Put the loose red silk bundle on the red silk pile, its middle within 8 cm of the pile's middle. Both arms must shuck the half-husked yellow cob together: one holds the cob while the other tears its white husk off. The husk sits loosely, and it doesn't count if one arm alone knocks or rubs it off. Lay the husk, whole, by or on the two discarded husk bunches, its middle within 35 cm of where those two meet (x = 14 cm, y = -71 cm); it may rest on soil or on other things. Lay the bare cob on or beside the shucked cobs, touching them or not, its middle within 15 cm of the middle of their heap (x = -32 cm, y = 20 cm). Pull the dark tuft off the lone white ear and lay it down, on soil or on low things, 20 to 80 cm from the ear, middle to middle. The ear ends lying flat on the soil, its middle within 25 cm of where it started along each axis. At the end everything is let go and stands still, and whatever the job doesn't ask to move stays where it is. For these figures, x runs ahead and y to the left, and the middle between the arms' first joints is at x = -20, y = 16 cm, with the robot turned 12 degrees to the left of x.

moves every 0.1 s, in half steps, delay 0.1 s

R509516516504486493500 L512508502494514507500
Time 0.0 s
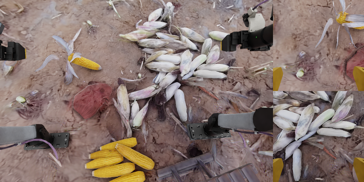C565 R604608352497588547600501506093 L384608338497589546600502503093

R518532530507474483500 L525518505487528514500
R533570539505458475491 L549528512480548520500
R547592542504450470491 L562538515472562527500
R554612533502446470489 L568538516473568533500
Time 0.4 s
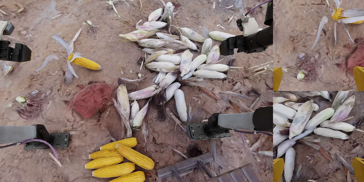C565 R607617354498590544598494516087 L390611340499591541599506488093

R554620527504442470494 L566530515476570538500
R549628512504440472491 L564520519481568541500
R544630503503438474493 L561516522485568546500
R537628487503440476490 L562518527488566549500
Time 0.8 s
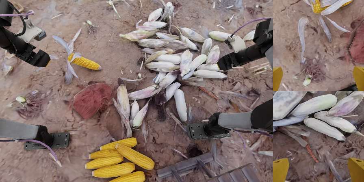C565 R616641354499593537591485539076 L403618345497595531586518452093

R533624478502440478494 L562518529492566551500
R523614468501446484492 L565518533495564554500
R516602462502452488495 L565516542501564555500
R507584465502460492494 L572516549505564556500
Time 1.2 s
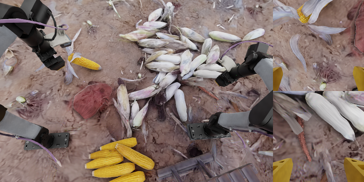C565 R621663346499595531578481560065 L417624349486595528557531424093

R499570465501466496500 L578516557509562557500
R493548472500476500500 L587522565513562558500
R491536476499484504500 L592528568515562556500
R491520486499490504500 L594548572515560556500
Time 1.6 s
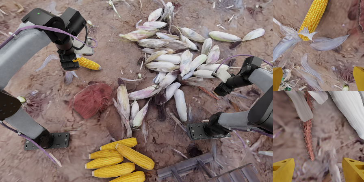C565 R622674339498596529568481570061 L433631355473590535518541411093

R491512492501494506500 L595560576515558556500
R493504496501494506500 L576586581510548551500
R491504496501496506500 L557606581503540546500
R489504494499496506500 L522612572498528538500
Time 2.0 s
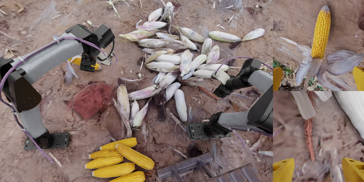C565 R622675339498596529567480572061 L448645363464581546482542411093

R489506494498496508500 L502612560495522534500
R489504494499498506500 L485598544492516529500
R491504494 L475586534491510525500
R493504494 L467566524492504521500
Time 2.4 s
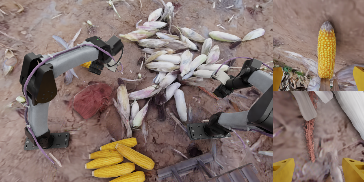C565 R621676339496595530566480572061 L452662371460578548466536413093

R497502495 L467552514492500519500
R499500496 L472534507494500517500
R499500496 L477522502495500513500
L480516500495500513500
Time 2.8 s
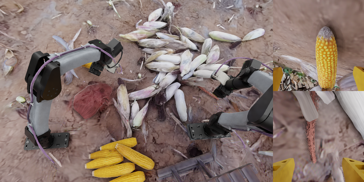C565 R621676338495595530566481572061 L450669373457578546464532412093

L480514498495500513500
L478514498495500513500
L480514498496500511500
L482514498496500509500
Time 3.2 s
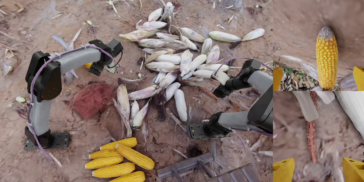C565 R621676338495595530566481572061 L449669373456577547463532413093

L486510497498498508500
L492506498
L496502497
hold
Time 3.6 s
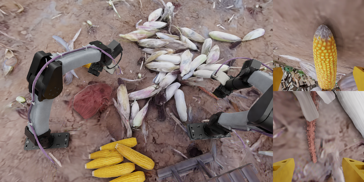C565 R621676338495595529566481572061 L447671374453576546462530412093

hold
hold
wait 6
R502524513498502502494 L481506504498494500494
R501546525496504501494 L462514509496488501494
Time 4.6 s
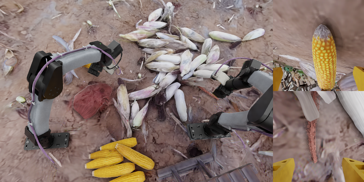C565 R621676338494596529566482573060 L447671373453575546462529412092

R493576525489502506491 L446526516495482503491
R488592528487502505494 L437536518493480503494
R487584526487500504495 L443546517491482504495
R489574522489500502500 L454544517491486504500
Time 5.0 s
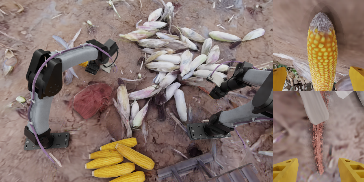C565 R619688338488597519567493574051 L439674376448576540469528409082

R494558517492500500500 L468536516493490503500
R497548514492500500500 L478526516496492501500
R499530514 L491510516
R502514519 L499498516
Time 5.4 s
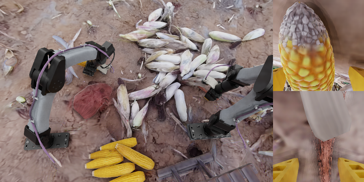C565 R616697338485598512566502575050 L433681377444576534474522406081

R506504522503500495500 L503492515
R506504520 L504492513
R506504520 L504492513
R506504520 L504492513
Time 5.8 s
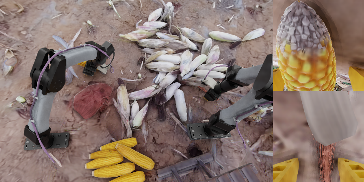C565 R616698338485598511566502575049 L433682377444576533474522406081

R505504515501502496460 L502494511500500498460
R504504511501502496460 L499500504498500500460
R503504505500502498468 L498504500498500502460
R504504503500500498486 L500502498498500500460
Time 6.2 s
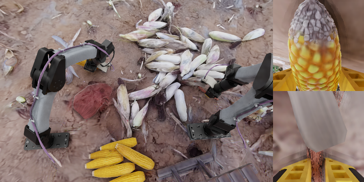C565 R617698340486598511566501575013 L433681379444576534475524406050

R504504503502500498488 L500502498498500500460
R504504503502500498488 L500502498498500500460
R504504503502500498488
R499498475500486500490 L494478499502502502490
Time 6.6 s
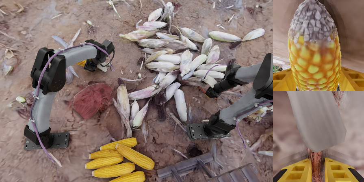C565 R617698340486598511567501575013 L433681379444576534475524406050

R495492446498472502490 L488454500
R487480412495460505490 L475422501505502497490
R479468380490456508490 L462392505508502489490
R466426387487450516490 L442358505515502478490
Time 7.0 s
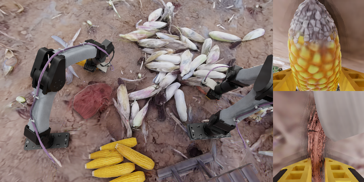C565 R617697335485598511559500581013 L432680379445577532475522406050

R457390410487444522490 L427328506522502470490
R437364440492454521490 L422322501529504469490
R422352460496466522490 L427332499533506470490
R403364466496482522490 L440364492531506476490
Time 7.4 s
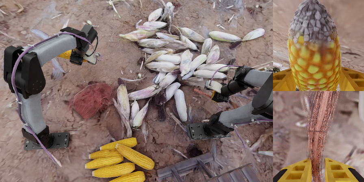C565 R614680329483598507539500592007 L417658378455582535483531406050

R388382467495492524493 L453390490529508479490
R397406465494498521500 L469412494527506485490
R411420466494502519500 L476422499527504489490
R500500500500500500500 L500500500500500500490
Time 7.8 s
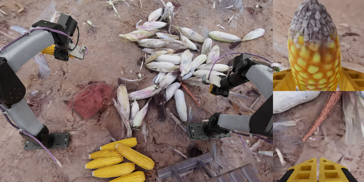C565 R602666329479597509531498595000 L410649374461584538486535407050

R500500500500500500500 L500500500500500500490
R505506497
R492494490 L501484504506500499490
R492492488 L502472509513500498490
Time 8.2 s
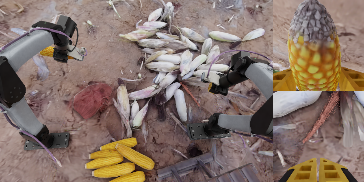C565 R602666331479597509532498595000 L409652373461586533486530406050

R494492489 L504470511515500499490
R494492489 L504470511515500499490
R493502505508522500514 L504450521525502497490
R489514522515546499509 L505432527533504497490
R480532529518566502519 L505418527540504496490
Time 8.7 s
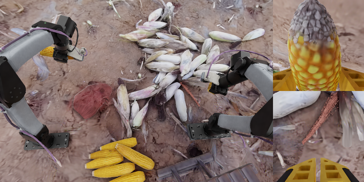C565 R601666331480597511535496594006 L409652373461586534486531406050

R475542532519578506511 L503406525544504495490
R473542533524582513520 L501414516537504497490
R474534538527584516513 L500430512531504498490
R472538539529576520520 L498450510522502500490
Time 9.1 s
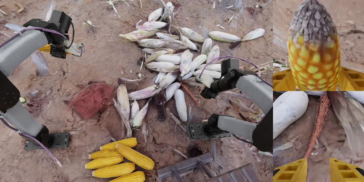C565 R595674331483596523562492578029 L410643375464582545487543411050

R467544540526568522514 L498464510518502502490
R472558535513544515507 L498468510518502502490
R480562537503524507500 L498468510518502502490
R488558538496512501500 L500466510518502502490
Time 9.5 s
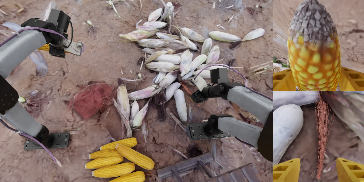C565 R589683332483593532580494560045 L410642375465582546487544411050

R492560529492506498500 L500462512518502502490
R494546521494502499500 L500464512516502501490
R496534520496502499500 L498472510514500501490
R498518518 L498488508508500502490
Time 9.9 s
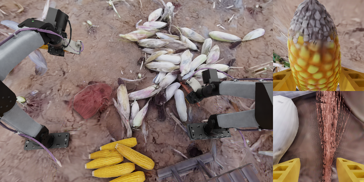C565 R588694332484596522581500558045 L409639376465579551486549414050

R498506518
R500500500500500500500 L500500500
L500500500
hold
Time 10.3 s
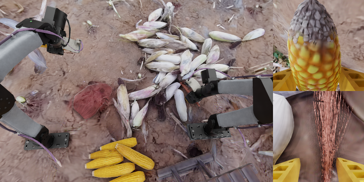C565 R588695333485597521581501558045 L409637376465577553486552415050

hold
R505502507498500498476
R508504512499502496476
R509506518497502495509
R509506524499502496521
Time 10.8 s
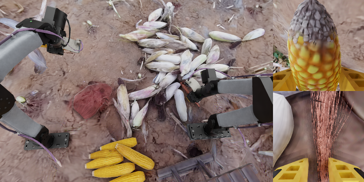C565 R588695333485597520581500558027 L409637376465577553486552415050

R507506518498502498512
R505508505
R503508505
R503508505
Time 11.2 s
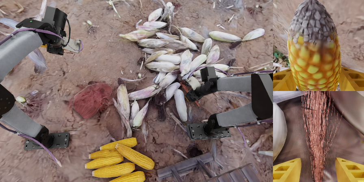C565 R589695335487597520582500558043 L409637376465577553486551415050

R503508505498502498460
R505508505498502498460
R505506505500502498477
R505504505500502498488
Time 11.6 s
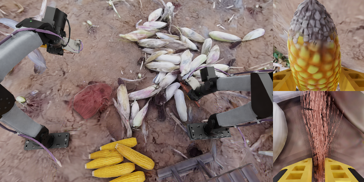C565 R588695335486597519582501558012 L409637376464577552486551415050

R505504505500502498488
R505504505500502498488
R511488474492496498490
R517472444484492499490
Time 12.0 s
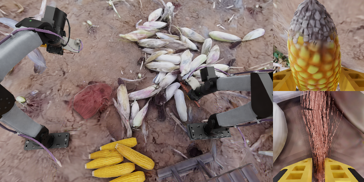C565 R588695335486597519582501558012 L409636376465577553486551415050

R520442431485482501490
R519416426487474504490
R511394435492456509490
R501384443493442513490
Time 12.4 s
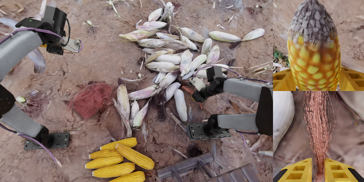C565 R593687330487598517579500562012 L409636376465577553486551415050

R494380450495428513490
R490384451497420514490
R488402457497428514490
R489418463498438512490
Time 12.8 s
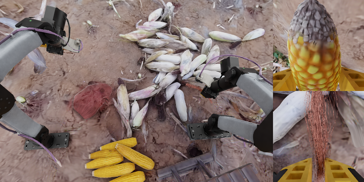C565 R595669329482597516558498581012 L409637376464577553486551415050

R488440471498456510490
R488454479500470510490
R487472481498482510490
R487482481496490509490
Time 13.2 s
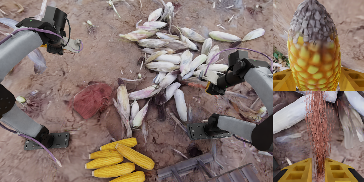C565 R596661329479597514541496591012 L409637376464577552486551415050

R486486481496492509490
R487486483496494509490
R487486485496496509490
R486486487496496509490
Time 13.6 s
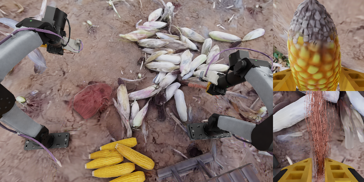C565 R596660328478597512539497592012 L409637376464577552486551415050

R490488488498498508490
R494492491499498506490
R495496493
R496496497
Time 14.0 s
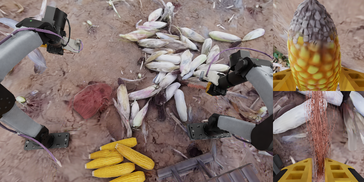C565 R595659327474596510538500593012 L409637376464577552486551415050

hold
hold
hold
hold
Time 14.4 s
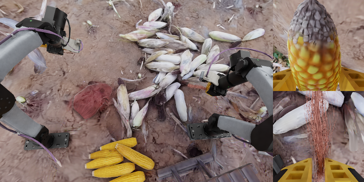C565 R594659326474596510537500593012 L409637376464577552486551415050

hold
hold
R481498525500510498490
R462494545501522494490
R416488565505524495490
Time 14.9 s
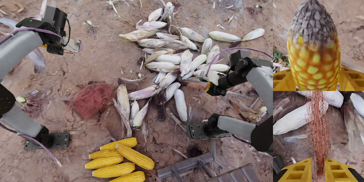C565 R593658327474596511538500593012 L409637376464577552486551415050

R386488577507526495490
R359484571508524500490
R345480569511524504490
R336476557513522509490
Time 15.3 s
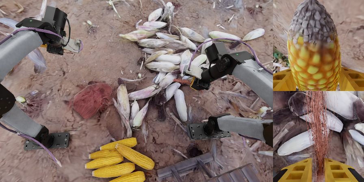C565 R572655333473596511535499593012 L409637376464577552486551415050

R331474548512522511490
R328474535512520513490
R323474527511518515490
R321476519511516516490
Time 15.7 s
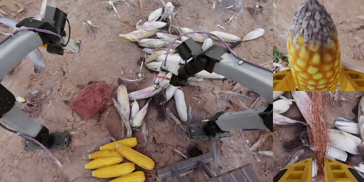C565 R544650334468594512534499594012 L409637376464577552486551415050

R320478515511516518490
R316484512511514518490
R314488509511512518490
R310496513511510518490
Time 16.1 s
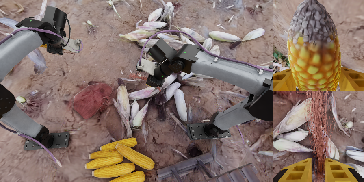C565 R516646331461591512532501595012 L409637376464577552486551415050

R309504516511510518490
R307518516513508519490
R306530512513508519490
R314542499511508518490
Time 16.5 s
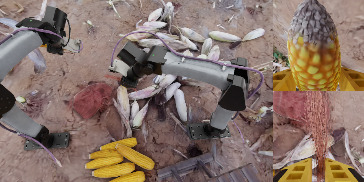C565 R487645329454588512529501596012 L409637376464577552486551415050

R321550488511506518490
R346560485509506516490
R366566487509506516490
R394574499508508512490
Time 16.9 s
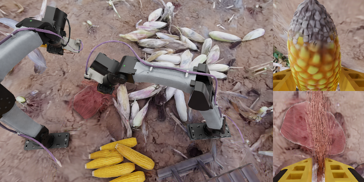C565 R462652324449585512525502597012 L409637376464577552486551415050

R411578506508510510490
R425582516507510507490
R435586518507510506490
R445578518507508506490
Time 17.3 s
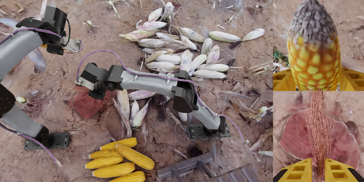C565 R451662322448585511525502597012 L409637376464577552486551415050

R454568515507508506490
R463548513509508506490
R467530512509508508490
R469522512509508508490
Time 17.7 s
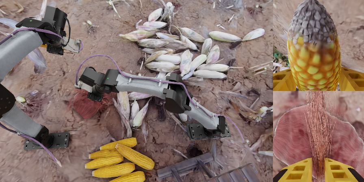C565 R449669323449586511525502597012 L409637376464577552486551415050

R471520512509508508490
R473524513509508508490
R477532512507508506490
R482530509505508505490
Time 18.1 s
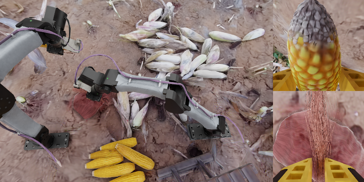C565 R447669323448584513525501597012 L409637376465577552486551415050

R486522507504506503490
R491508506
R495502505
R497500504
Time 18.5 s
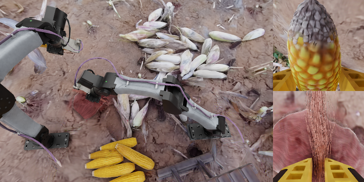C565 R445672324448584515528500596012 L409637376465577552486551415050

R497500504
hold
hold
hold
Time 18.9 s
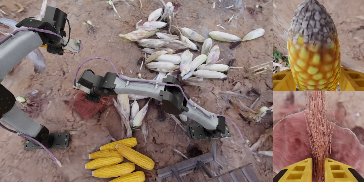C565 R445672324447583516528500596012 L409637376465577552486551415050

hold
hold
R500500502500500500532
R500498502500500500532
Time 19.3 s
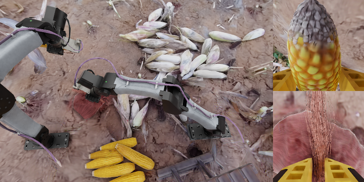C565 R445672324447583516528500596015 L409637376465577552486551415050

R502500502500500500525
R506502501
R506502499
R506504499
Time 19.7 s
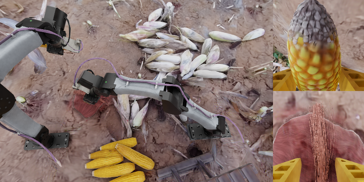C565 R444672324446582516528500596042 L409637376465577552486551415050

R515480497
R526460493500498500500
R543424490500496502507
R562384488499494504507
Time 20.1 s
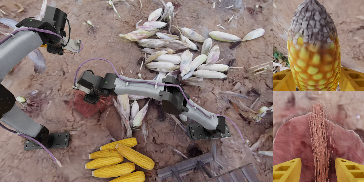C565 R445672324446583516528500596044 L409637376465577552486551415050

R584340490498492512507 L520502492499508506490
R598308499498488520500 L538504483497516514490
R620302502497486526500 L576508466493532525490
R630310502496484530500 L606514448491542535490
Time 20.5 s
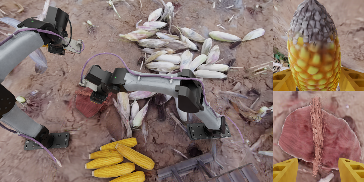C565 R458659323447583515528501596051 L413637376466577554481550416050

R642340486494482527505 L623522425489552543490
R644362472494478527505 L623522408490556547490
R643368459492476531506 L613514396494558550490
R642366455491474535500 L602502390500560551490
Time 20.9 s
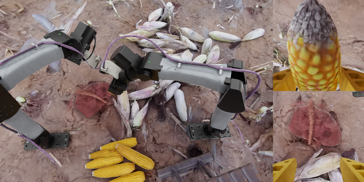C565 R481639325439579511525506597056 L437642365471575559448539424050

R627350456492472539500 L589492383506560552490
R617342456492472541500 L578488377510562553490
R597350456494472538500 L564486374514562554490
R584368456494474531500 L554486374518560555490
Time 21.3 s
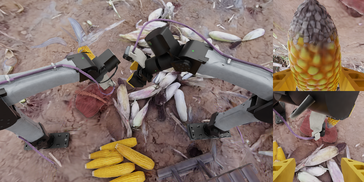C565 R499618324425566507519511598058 L459645345480571568417525450050

R564388456495476524500 L540486373522560553490
R551390459499480524500 L532486374524560552490
R542400462502484523500 L516484379527558550490
R540412465504486519500 L508480387530556545490
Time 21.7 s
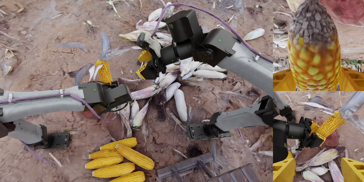C565 R506605324419558502513515598058 L473647323494564577402509485050

R533430466505488515500 L495480405531546539490
R529446467504488513500 L487482422530540535490
R527458467502488511500 L480482449525528528490
R525458466504490511500 L472484466522520523490
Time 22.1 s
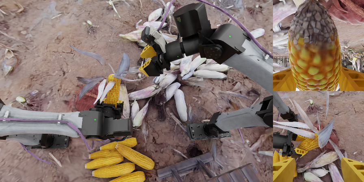C565 R508600324417556502511514598058 L479647304509557581401496514050

R525458468504490511500 L466482489519510518490
R523458468504490511500 L463480501518504514490
R520462471504490509500 L462480509518500514490
R514474480503494507500 L461482511516500513490
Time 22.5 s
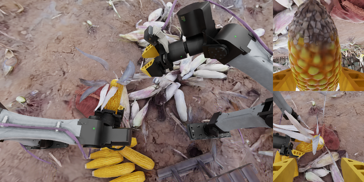C565 R509597322415553500509514599058 L479647300512556582402493520050

R506490493 L462482509516500513490
L462484509516500513490
R499506504 L468484508514500511490
R497506504 L478488506511500508490
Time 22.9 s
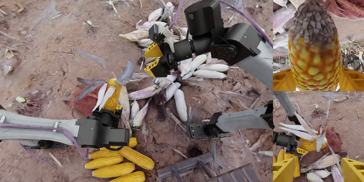C565 R511594320414551498506513599058 L477646301511554584402490519050

R498506502 L489494504507500506490
R497506504 L496498501
R497506504
R497506504
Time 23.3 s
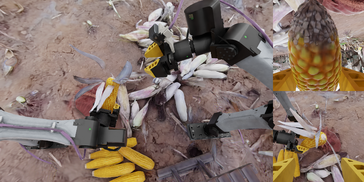C565 R511594320414551498506513599058 L475645302510550586403486519050

R498506502
R497504504
R497504504
R498506502
R498504502
R498504502
R498504502
R498504502
R481516502494498499500
R463528501490494498500
R449540500487492495493
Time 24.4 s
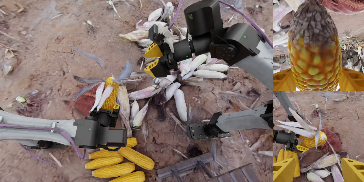C565 R510595320414552498506514599058 L475645302509550586403486519050

R440542496487488495493
R442534486488488498494
R444522485490488500500
R447512481491488502500
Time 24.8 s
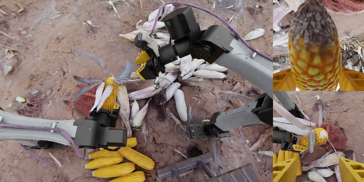C565 R502606321419558491504521598051 L475645302509550586403486519050

R447508481493488503500
R453500482495488503500
R458494483495488505500
R472486488497492505500
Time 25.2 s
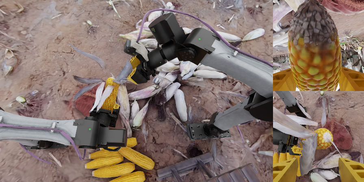C565 R496610320422560486501523597051 L475645302509550586403486519050

R482482488498494508500
R486478487498494508460
R488478487498494508460
R488478487498494508467
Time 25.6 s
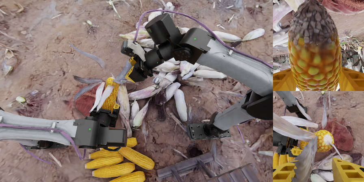C565 R495611319422561485500524597023 L475645302509550586403486519050

R488478487498494508487
R489482492499496506500
R493486496
R495486497501498506500
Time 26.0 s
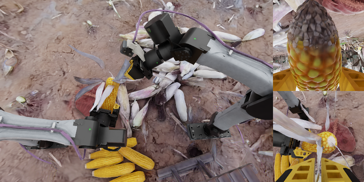C565 R494610318422560483499525597003 L475645302510550586403486519050

R495488497503498507497
R511476494500496502497
R528466491498496500497
R541450490498494500497
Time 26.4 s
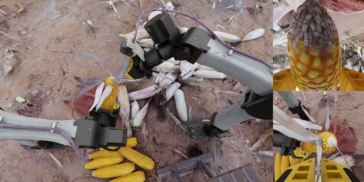C565 R494609318422560483499526597003 L475644302510549587403486519050

R551442492496494499497 L500508498
R560434494498492500497 L496512497492500500490
R569426500498492502497 L495514497489498502490
R588426520499498504497 L492516498489498502490
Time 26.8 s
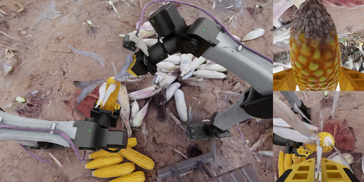C565 R498601319421559482497525597003 L476644301512548587403486521050

R604452539498506498497 L493500505
R617494567496520491497 L494490511507496497490
R623510580496530491497 L496488509509496498490
R612522570496532491497 L498488508509498498490
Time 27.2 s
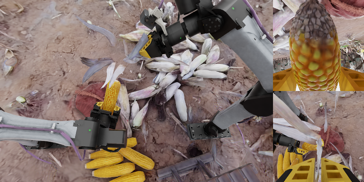C565 R509590330417554489502523597003 L475647300510554584403486521050

R602526551494528491497 L500486508509498498490
R578530528492520490497 L501488506509498498490
R562530517492514490497 L501490506506500499490
R545530501492508490497 L501492504
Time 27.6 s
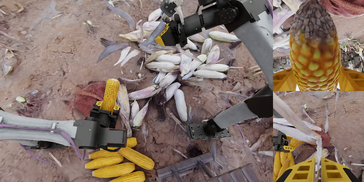C565 R521590342416554502517522596003 L475646301510552585403486520050

R535526489492504490497 L502496502
R530524484492502490497
R528522481492502490497
R530522482492502490497
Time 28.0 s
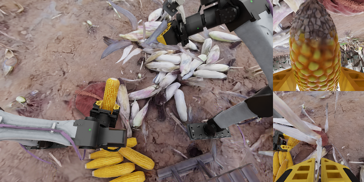C565 R522591343416554504518522596003 L475645301510551586403486519050

R530522482492504490497
R526520483491504492497
R517514487495502495497
R509510496
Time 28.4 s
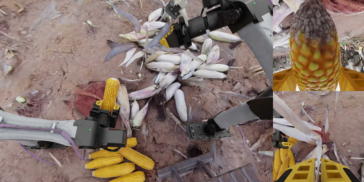C565 R525593341417556503520524595003 L475645301510551586403485520050

R504508501
R501506504
R499504504
R499502504
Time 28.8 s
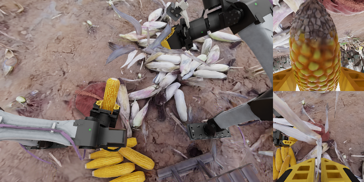C565 R526593341418557502520525595003 L475645301510551586403485520050

hold
hold
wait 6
R513508537506520493497 L500516488486490487490
R528516571511538488497 L501530476475482474490
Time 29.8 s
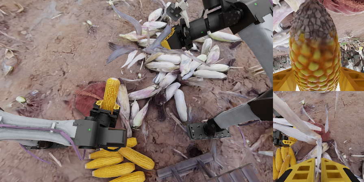C565 R526594341418558503520525595003 L475645301510551586403486520050

R559526612514564482497 L502544462460472463490
R583528635516584481497 L502552451451466460490
R608522640518596483497 L502556441445460458490
R623514637519602486497 L503556433443456458490
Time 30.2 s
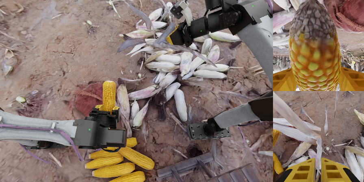C565 R535601355430566526549518586003 L475650298510561578401506508050

R637508628519604487497 L504552427442450462490
R645506619518604489497 L505548424442448464490
R652508604516606491497 L506546418441446470490
R661510592516606493497 L503548413440444474490
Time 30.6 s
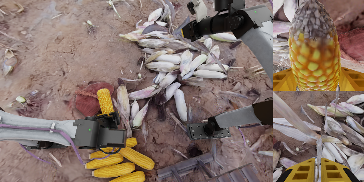C565 R556608372458570557584507554003 L475655291509577564405526482050

R667512573515608495497 L500546410441440480490
R672512559517608495497 L497542405440438484490
R673514541517608495497 L493538403441436488490
R674516527516608493497 L492534400443434490490
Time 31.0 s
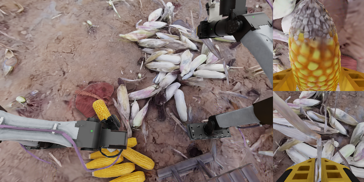C565 R580616381495572569600501507003 L475660282507589546419532451050

R676522509514610491497 L488528400444432497490
R674532496513610488497 L488524398443430501490
R669550479507610485497 L486518397444430507490
R666566468500608482497 L483514394443428511490
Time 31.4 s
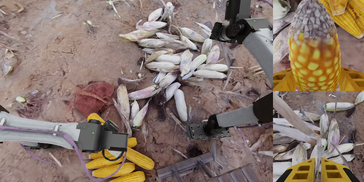C565 R605622381533570563590496458003 L475662273503596527441523422050

R659576451494606478497 L481510392444428515490
R652580433489604473497 L479506390445428520490
R646576411484602466497 L483508392448432524490
R639570399482600460497 L485510395449434529490
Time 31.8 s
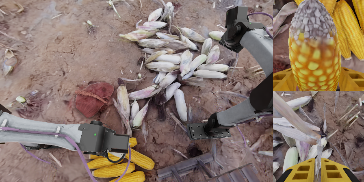C565 R628634376563569536559488420003 L474663264498600508470507405050

R627562397481590453497 L485524405455444532490
R615554395477580451497 L484536415460452535490
R591554414476558458497 L486552428469466534490
R569558432472542466497 L488562438474476536490
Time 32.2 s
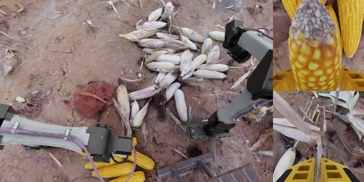C565 R647646364580559499518474405003 L473667257490599493495493400050

R546566452470526476497 L490568447479486533490
R533574466469518483497 L491568453482490529490
R526578475467512489497 L490556457483494525490
R522578480469508492497 L488544459483494523490
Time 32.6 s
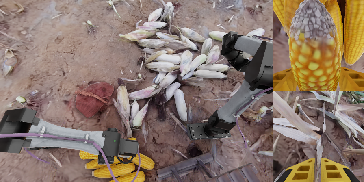C565 R654658358582554481503462407003 L473678255479597491502491400050

R522576484471506492497 L486528458482494521490
R521572486471506492497 L486516458482494517490
R519558487473504492497 L486512458482494517490
R518542489477504491497 L486512458482494517490
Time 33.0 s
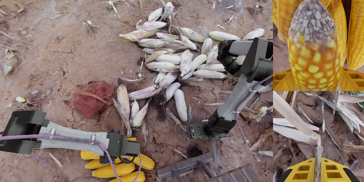C565 R656672356580553471501451413003 L473681255477597491503492400050

R515514499488502489497 L486512458482494517490
R514498503492500488497 L486512458482494517490
R512492502493500486497 L488510461483496515490
R512492502493500486497 L488502467484496511490
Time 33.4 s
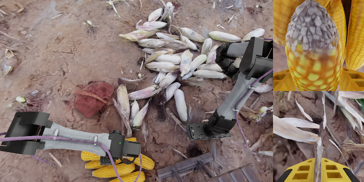C565 R657676355579552468501447415003 L473682254474596490504490401050

R510492502492500488497 L491494476486496507490
R510492500492500488497 L495488487491496502490
R509494498492500490497 L495488495
R506494493491500492497 L494490499
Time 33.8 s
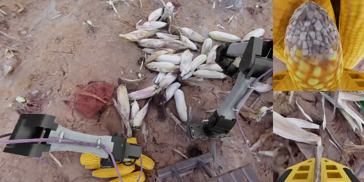C565 R658676356581550468499447415003 L472684250471594484506485401050

R501494494493500496497 L495492503
R499496494 L497492504
R499498496 L499492504
R499500496 L501494504
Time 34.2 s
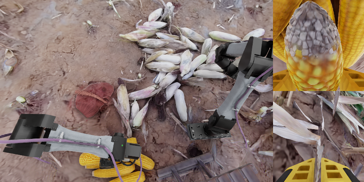C565 R658675355582547467498445417003 L471683250469594483506484401050

L502494502
L504496503
L504496503
L504496503
L502496500
L502496500
hold
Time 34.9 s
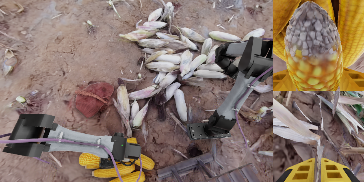C565 R658675355582547467498444417003 L471683250470594483506484402050

hold
hold
hold
R498502500500500500540 L500502502500500500515
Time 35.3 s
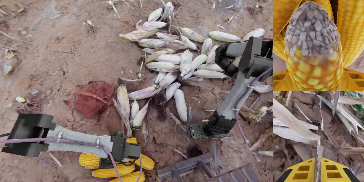C565 R658675355582547467498444417003 L471682250470594483506484402050

R498502500500500500540 L500502502500502500515
R498502500500500500539 L500502502500502500514
R498502500500500500514 L502504500
R498502500500500500508 L504506501
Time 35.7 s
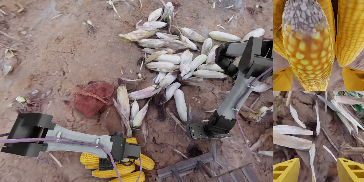C565 R658675355582547467498444417050 L471682250470594483506484401063

L504506501
L504506499
L504506499
R481486504502494500500 L504480499499500494500
R463472511504490501500 L504454501498498487500
R434458513507482506505 L525424507497484473500
R406442520510474512505 L544402513496470460500
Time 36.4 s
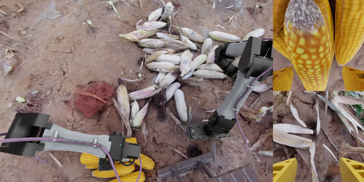C565 R656675355582546468500443418055 L472679250473595483506483402064

R375448503511466529506 L572420535492448458500
R358464484508462542500 L596446552488432459500
R346490453497456555505 L611470567484422460495
R342506442492450562500 L618476575484422460495
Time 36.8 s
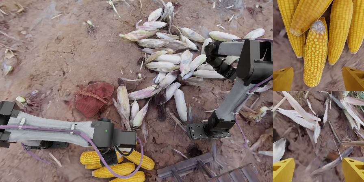C565 R638669355581556484521447418062 L479666256497597477525479405063

R344514436491444564500 L618464581482422456495
R345514438493440564500 L617452589481424451500
R348516443497438565505 L614440601480424447500
R351518449499436563505 L610430610480424445500
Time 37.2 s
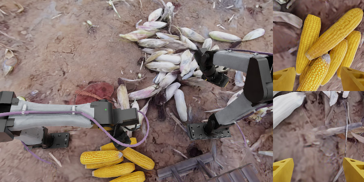C565 R615670344565576501556453432065 L491663271521595475555468423058

R355518452504434562505 L601424618481426443500
R356518455506432562500 L593416625481428443500
R360514457508432563500 L579408632479430441494
R361510462510430561500 L568404640481432441494
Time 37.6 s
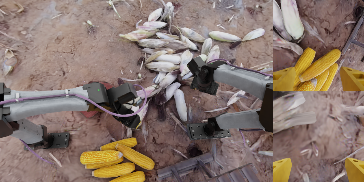C565 R596672333540590517585471456070 L501655290548586482571450451056

R367506461510432559500 L553404633485440442494
R371504460509434557500 L540406624486448446500
R391498466509442549505 L529416600491460451500
R404496472509450545505 L522426584494468458500
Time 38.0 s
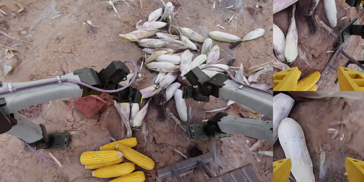C565 R580674324512596525599492486071 L505646310567574494571433479049

R426494483509462535500 L518440561499478465500
R441492490511470529500 L513452546502486472500
R453490499509480524500 L514462529502492478500
R460490504510486520500 L514468519504496480500
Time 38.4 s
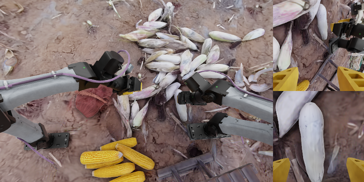C565 R574674319498597526600501501074 L504641319574567501567426490049

R465490509508488520500 L516472513506498483500
R465490509509488518500 L516472513506500483500
R467490510509490518500 L516472513506500483500
R469490510509490518500 L516472513507500483500
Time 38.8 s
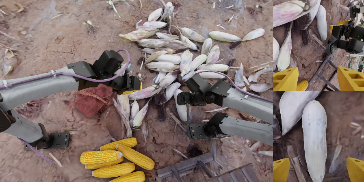C565 R573674319496596526600503503074 L504640319575567501566426491049

R471490511509492516500 L514474513507498485500
R478492510508494512500 L512478511507498487500
R486494507505496505500 L509486508504500491500
R493498503 L505496505503500495500
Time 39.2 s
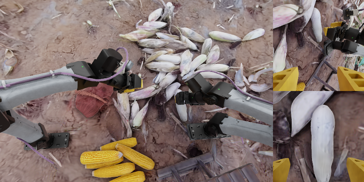C565 R570673320489595529599509507074 L506637320578562503562422490049

hold
L500504500
hold
hold
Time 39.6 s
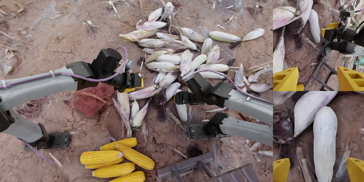C565 R569673320488595530599510508074 L506637321579561503561421489049

hold
R495520515
R488542530498500498500
R491570533491500492500
R496586532486502489500
R501580525486502489500
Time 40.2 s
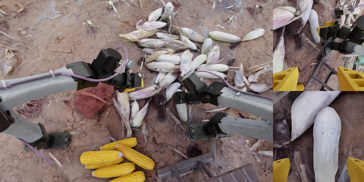C565 R568680322492596526599506508074 L506637321579561503561421489049

R502568521489502494500
R503552515491502494500
R509546504489504492500
R508530500491504494500
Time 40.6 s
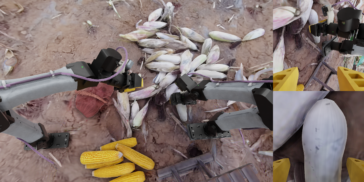C565 R569691324498598518600500507074 L506637321579561503561421489049

R508516500495504497500
R506508501
R506506501
R509506498496504499460
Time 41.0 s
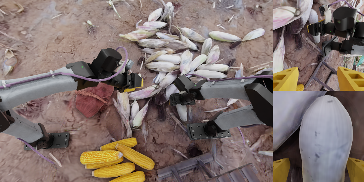C565 R569694324499599517600500507074 L506637321579561503561421489049

R509506498495504497460
R509506496495502497460
R505506495495500497460
R505506495496500497460
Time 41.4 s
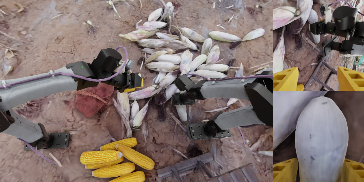C565 R569694325499599517600500506052 L506637321579561503561421489049

R505506495496500497460
R513482488493508494490
R518458479489514492490
R492420500501526506490
R461382531516536524490
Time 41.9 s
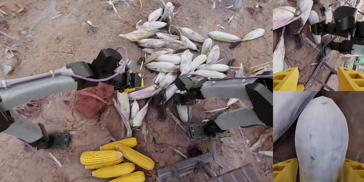C565 R570692323501599514600498504052 L506637321579561503561421489049

R410374559532542555490
R378384567539544577490
R364406548533540590490
R355412542530536602490
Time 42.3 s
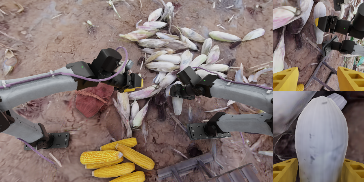C565 R560677330482594530597522488052 L506637321579561503561421489049

R362408527523530607490
R368396516521524610490
R378382506517516606490
R390374498514510603490
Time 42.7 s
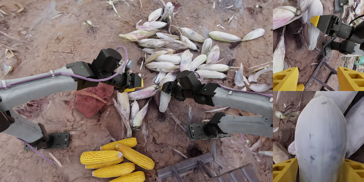C565 R544671331452578541578559479052 L506637321579561503561421489049

R411382494511504588490
R428392492509502577490
R447410491509498559490
R459424492509498545490
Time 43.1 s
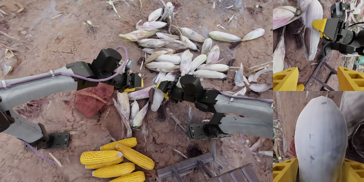C565 R535664329432559544555580477052 L506637321579561503561421489049

R468432498509498535490
R471438500511498529490
R475442503511498525490
R477444502512498523490
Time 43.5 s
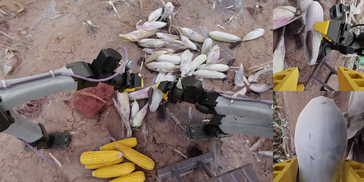C565 R533662328428554544548584476052 L506637321579561503561421489049

R477446502510498522490
R479446502510498522490
R481450504510498520490
R485462505509498514490
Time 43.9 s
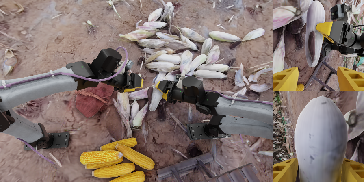C565 R532659328426550545544587478052 L506637321579561503561421489049

R489478502504498509490
R494490501
R498494502
hold
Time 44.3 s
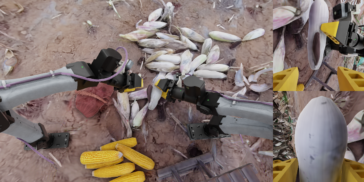C565 R530655328423545545540589480052 L506637321579561503561421489049

hold
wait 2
L521512498498502502500
L540524496
L558538495497504504500
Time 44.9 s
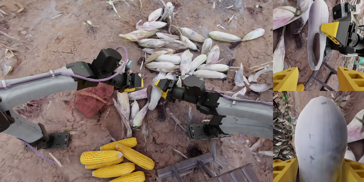C565 R530655328422544545540590480052 L506636321579561503561421489049

L569558492494506507500
L569562492493506507500
L564554497493506505500
L555540501496504501500
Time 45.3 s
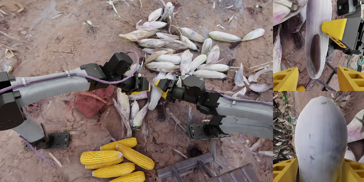C565 R530655328422544545540590480052 L515643319577564499564424488049

L549534502
L533526498
L525522499
L520514502
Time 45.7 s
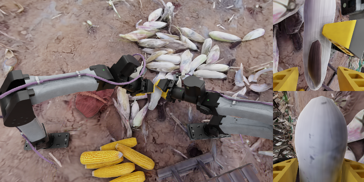C565 R530655328422544545540590480052 L519647319576565497564425487049

L520514502
L520514502496498499460
L520514502496498499460
L516514501496500499470
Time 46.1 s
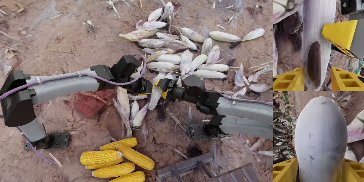C565 R530655328422544545540590480052 L520647319576565497564424487021

L508510500498500500490
R498492502 L508504502498500498495
R495488503505500505490 L503500505
R495488505505500505490 L503498505
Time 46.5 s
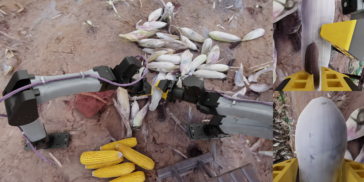C565 R531657328424547544542588478052 L521649319576565496564425487005

R495486505505500505490 L503498505
R495486505505500505490 L494494491500496498496
R495488503505500505490 L485492474
R495488503505500505490 L470488457500498500496
R495488503505500505490 L457484442500500502496
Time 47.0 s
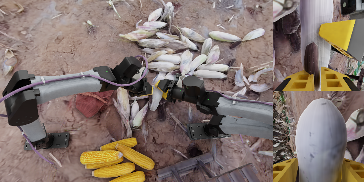C565 R531657328424547544542588479051 L521648319577564497563424488004

R495488503503500505490 L436474432497502505497
R503496507 L419472426494504509497
R510508510501508496490 L410470431494506511497
R514518509498508491490 L407472436493508513497
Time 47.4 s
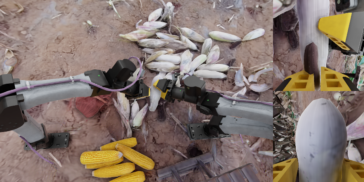C565 R528653327419541543537591484051 L517643314579562501561422489004

R512524500494504491490 L422474454496508509497
R511524496494502491490 L432482464496506509497
R507524493492500490490 L445500470496506511497
R506522491493500493490 L453512472496508511497
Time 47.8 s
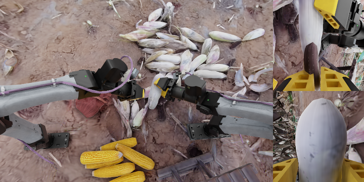C565 R529652329421541546537591483051 L511636310579561500560421488004

R504518493493498494490 L458518473496508511497
R503510495 L458516473496508511497
R501508494 L460514476496506509497
R499504496 L460512476496506509497
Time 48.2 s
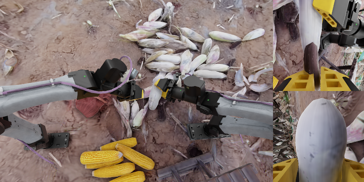C565 R530655328422544545540590481051 L510637309579562499561422489004

R499500496 L466508479498506508497
L478502487499506506497
L487504495
L494508499
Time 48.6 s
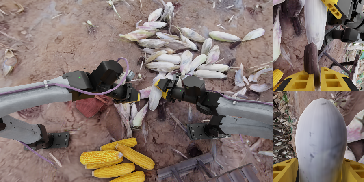C565 R530655328423545545540589480051 L506637306577564497563423488004

L498506502
hold
hold
hold
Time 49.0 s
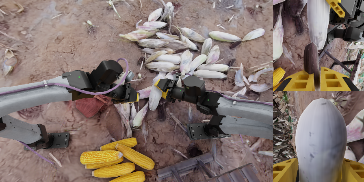C565 R530655328422544545540590481051 L505637306576565496564424488004

R525534507497504477490 L489516524508500510497
R553566513493510456490 L478532549516504520497
R592590519488514430490 L459548590524504531497
R618596522487516414490 L451558623529506540497
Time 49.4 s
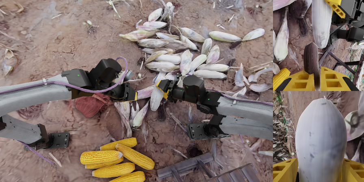C565 R534660328428553544548585476051 L502640310573568497567427485004

R644588515483514405490 L436564644530506545497
R659584501477512400490 L421566649529510549497
R665572482469508402490 L402568641522514551497
R666560466464504405490 L393568634518518553497
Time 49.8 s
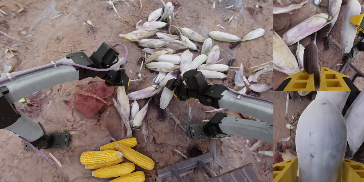C565 R551668333457578545571560464051 L492648332559580506579443477004

R644548462464500417490 L378568620510520553497
R624542462466498428490 L368570608505524554497
R592548470469496443490 L359568594498526551497
R570556477473496454490 L353566582492526547497
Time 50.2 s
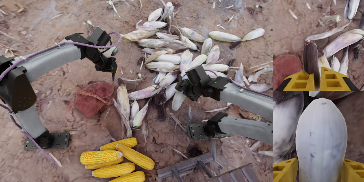C565 R568673332485592535584531454051 L474656354541591508588463469004

R548564485475496464490 L362566566488522540497
R535570491480496469490 L373564552485520536497
R526572493481496474490 L403570534482514529497
R522574494482494476490 L429576520479510522497
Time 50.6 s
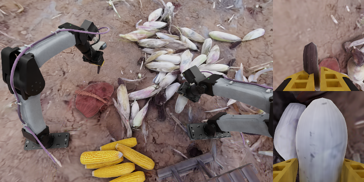C565 R573683330498597522586513451051 L452665369526596503590477464004

R527568485482494476490 L452586507478506520497
R531560478482496476490 L465590501476502518497
R531540476486496479490 L476578497479500514497
R533528476487496481490 L482564496483498513497
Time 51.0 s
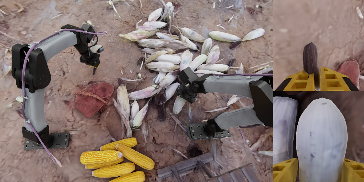C565 R572690331501598517587508451051 L447675371521598495591478464004

R533520476489496482490 L486540497488498510497
R534520474489496482490 L488524498492500509497
R532520472489496482490 L490518500494500509497
R532520472489496482490 L490518498492500509497
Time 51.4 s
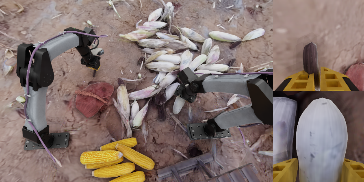C565 R573691331501598517587508451051 L446680371520598492591478465004

R530518473489496484490 L490518498492500509497
R523514478492496488490 L490518498492498509497
R515506485494498491490 L489520492492498509497
R511504488495498495490 L490514490493498507497
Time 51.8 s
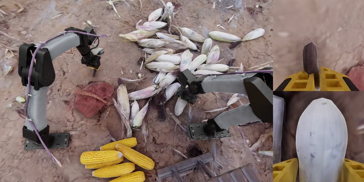C565 R575693330506599515588502453051 L446681372519598491591479465004

R506502491 L495504495
R502500492 L497502495
R501500494 L497502495
R501500496 L499502496
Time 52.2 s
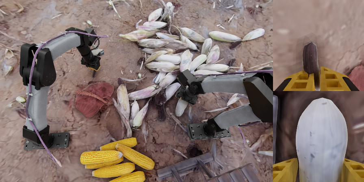C565 R576693329508599514588499453051 L445681371517598489592480465004

hold
hold
hold
R498500500500500500521 L500502498500500500530
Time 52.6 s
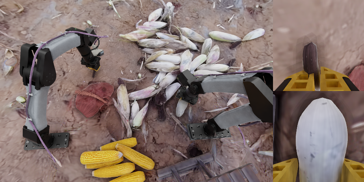C565 R577693328508599513588499453051 L445681371517598489592480466004

R498500500500500500521 L500502498500500500530
R498500500500500500519 L500502498500500500520
hold
hold
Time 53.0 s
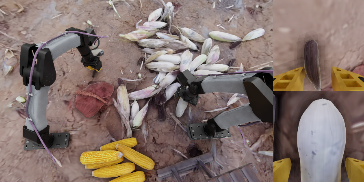C565 R577693328508599513588499453071 L445681371516598489592481466032

hold
R507474487 L499476496502502498500
R515448475498500500500 L498450491507502497500
R523406476503498505500 L486410481509500496500
R526376481507498507500 L477370471511500496500
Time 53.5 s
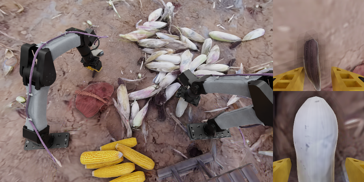C565 R578689326509599513588498453071 L444681370516598488592481466032

R532360492508498510500 L462334466513498495500
R535354499508498510500 L453324462513498495500
R533372500506500509500 L451348461509498496500
R526390501506498509500 L456374467507500497500
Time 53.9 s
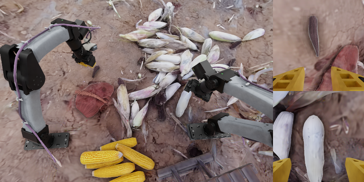C565 R583668328505597522587507451071 L439663365517598492593481468032

R515418505506498509500 L471402482509502496500
R508434512510500510500 L483416493513504495500
R498454510509498508500 L492430498515504495500
R492468511509496508500 L500438502515504495500
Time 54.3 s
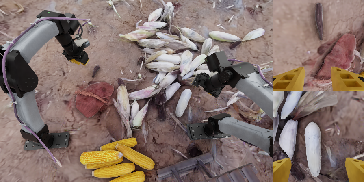C565 R587657329504597524586509449071 L433654362517598491594481471032

R488474510509496508500 L501442504515504495500
R488478510509496508500 L501446504515504495500
R487478512511498508500 L501448504515504495500
R487476514511498508500 L503450507515504495500
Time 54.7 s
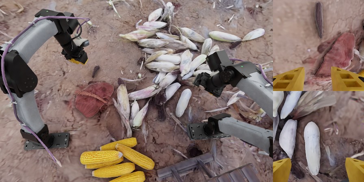C565 R588656328504597524586509449071 L433653362517598491594481471032

R489478512511498508500 L503454507515504495500
R492486511507498506500 L501466504511504496500
R495494505 L502488500
R497500504
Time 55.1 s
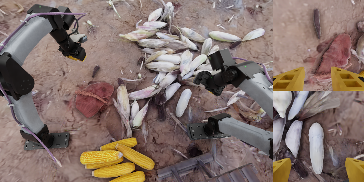C565 R587653329501596527586513451071 L433646362519598498593481467032

L502510502
L502510500
L502508502
L502508502
L502508500
L502508500
L502508500
L502508500
L502508500
L502508500
L500508500
L500508500
L500506500
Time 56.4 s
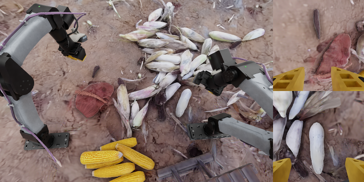C565 R586653329500596527586514451071 L433646362519598498592481467032

L500504500
hold
hold
hold
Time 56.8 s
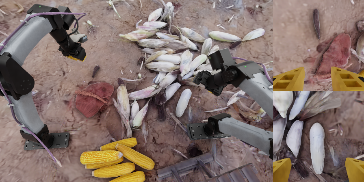C565 R586653329500596528586514451071 L433646362519598497592481467032

hold
hold
hold
hold
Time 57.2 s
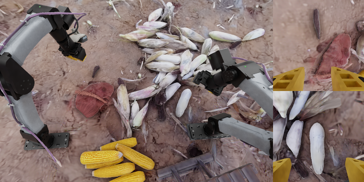C565 R586653329500596527586514451071 L433646362519598497592481467032

done
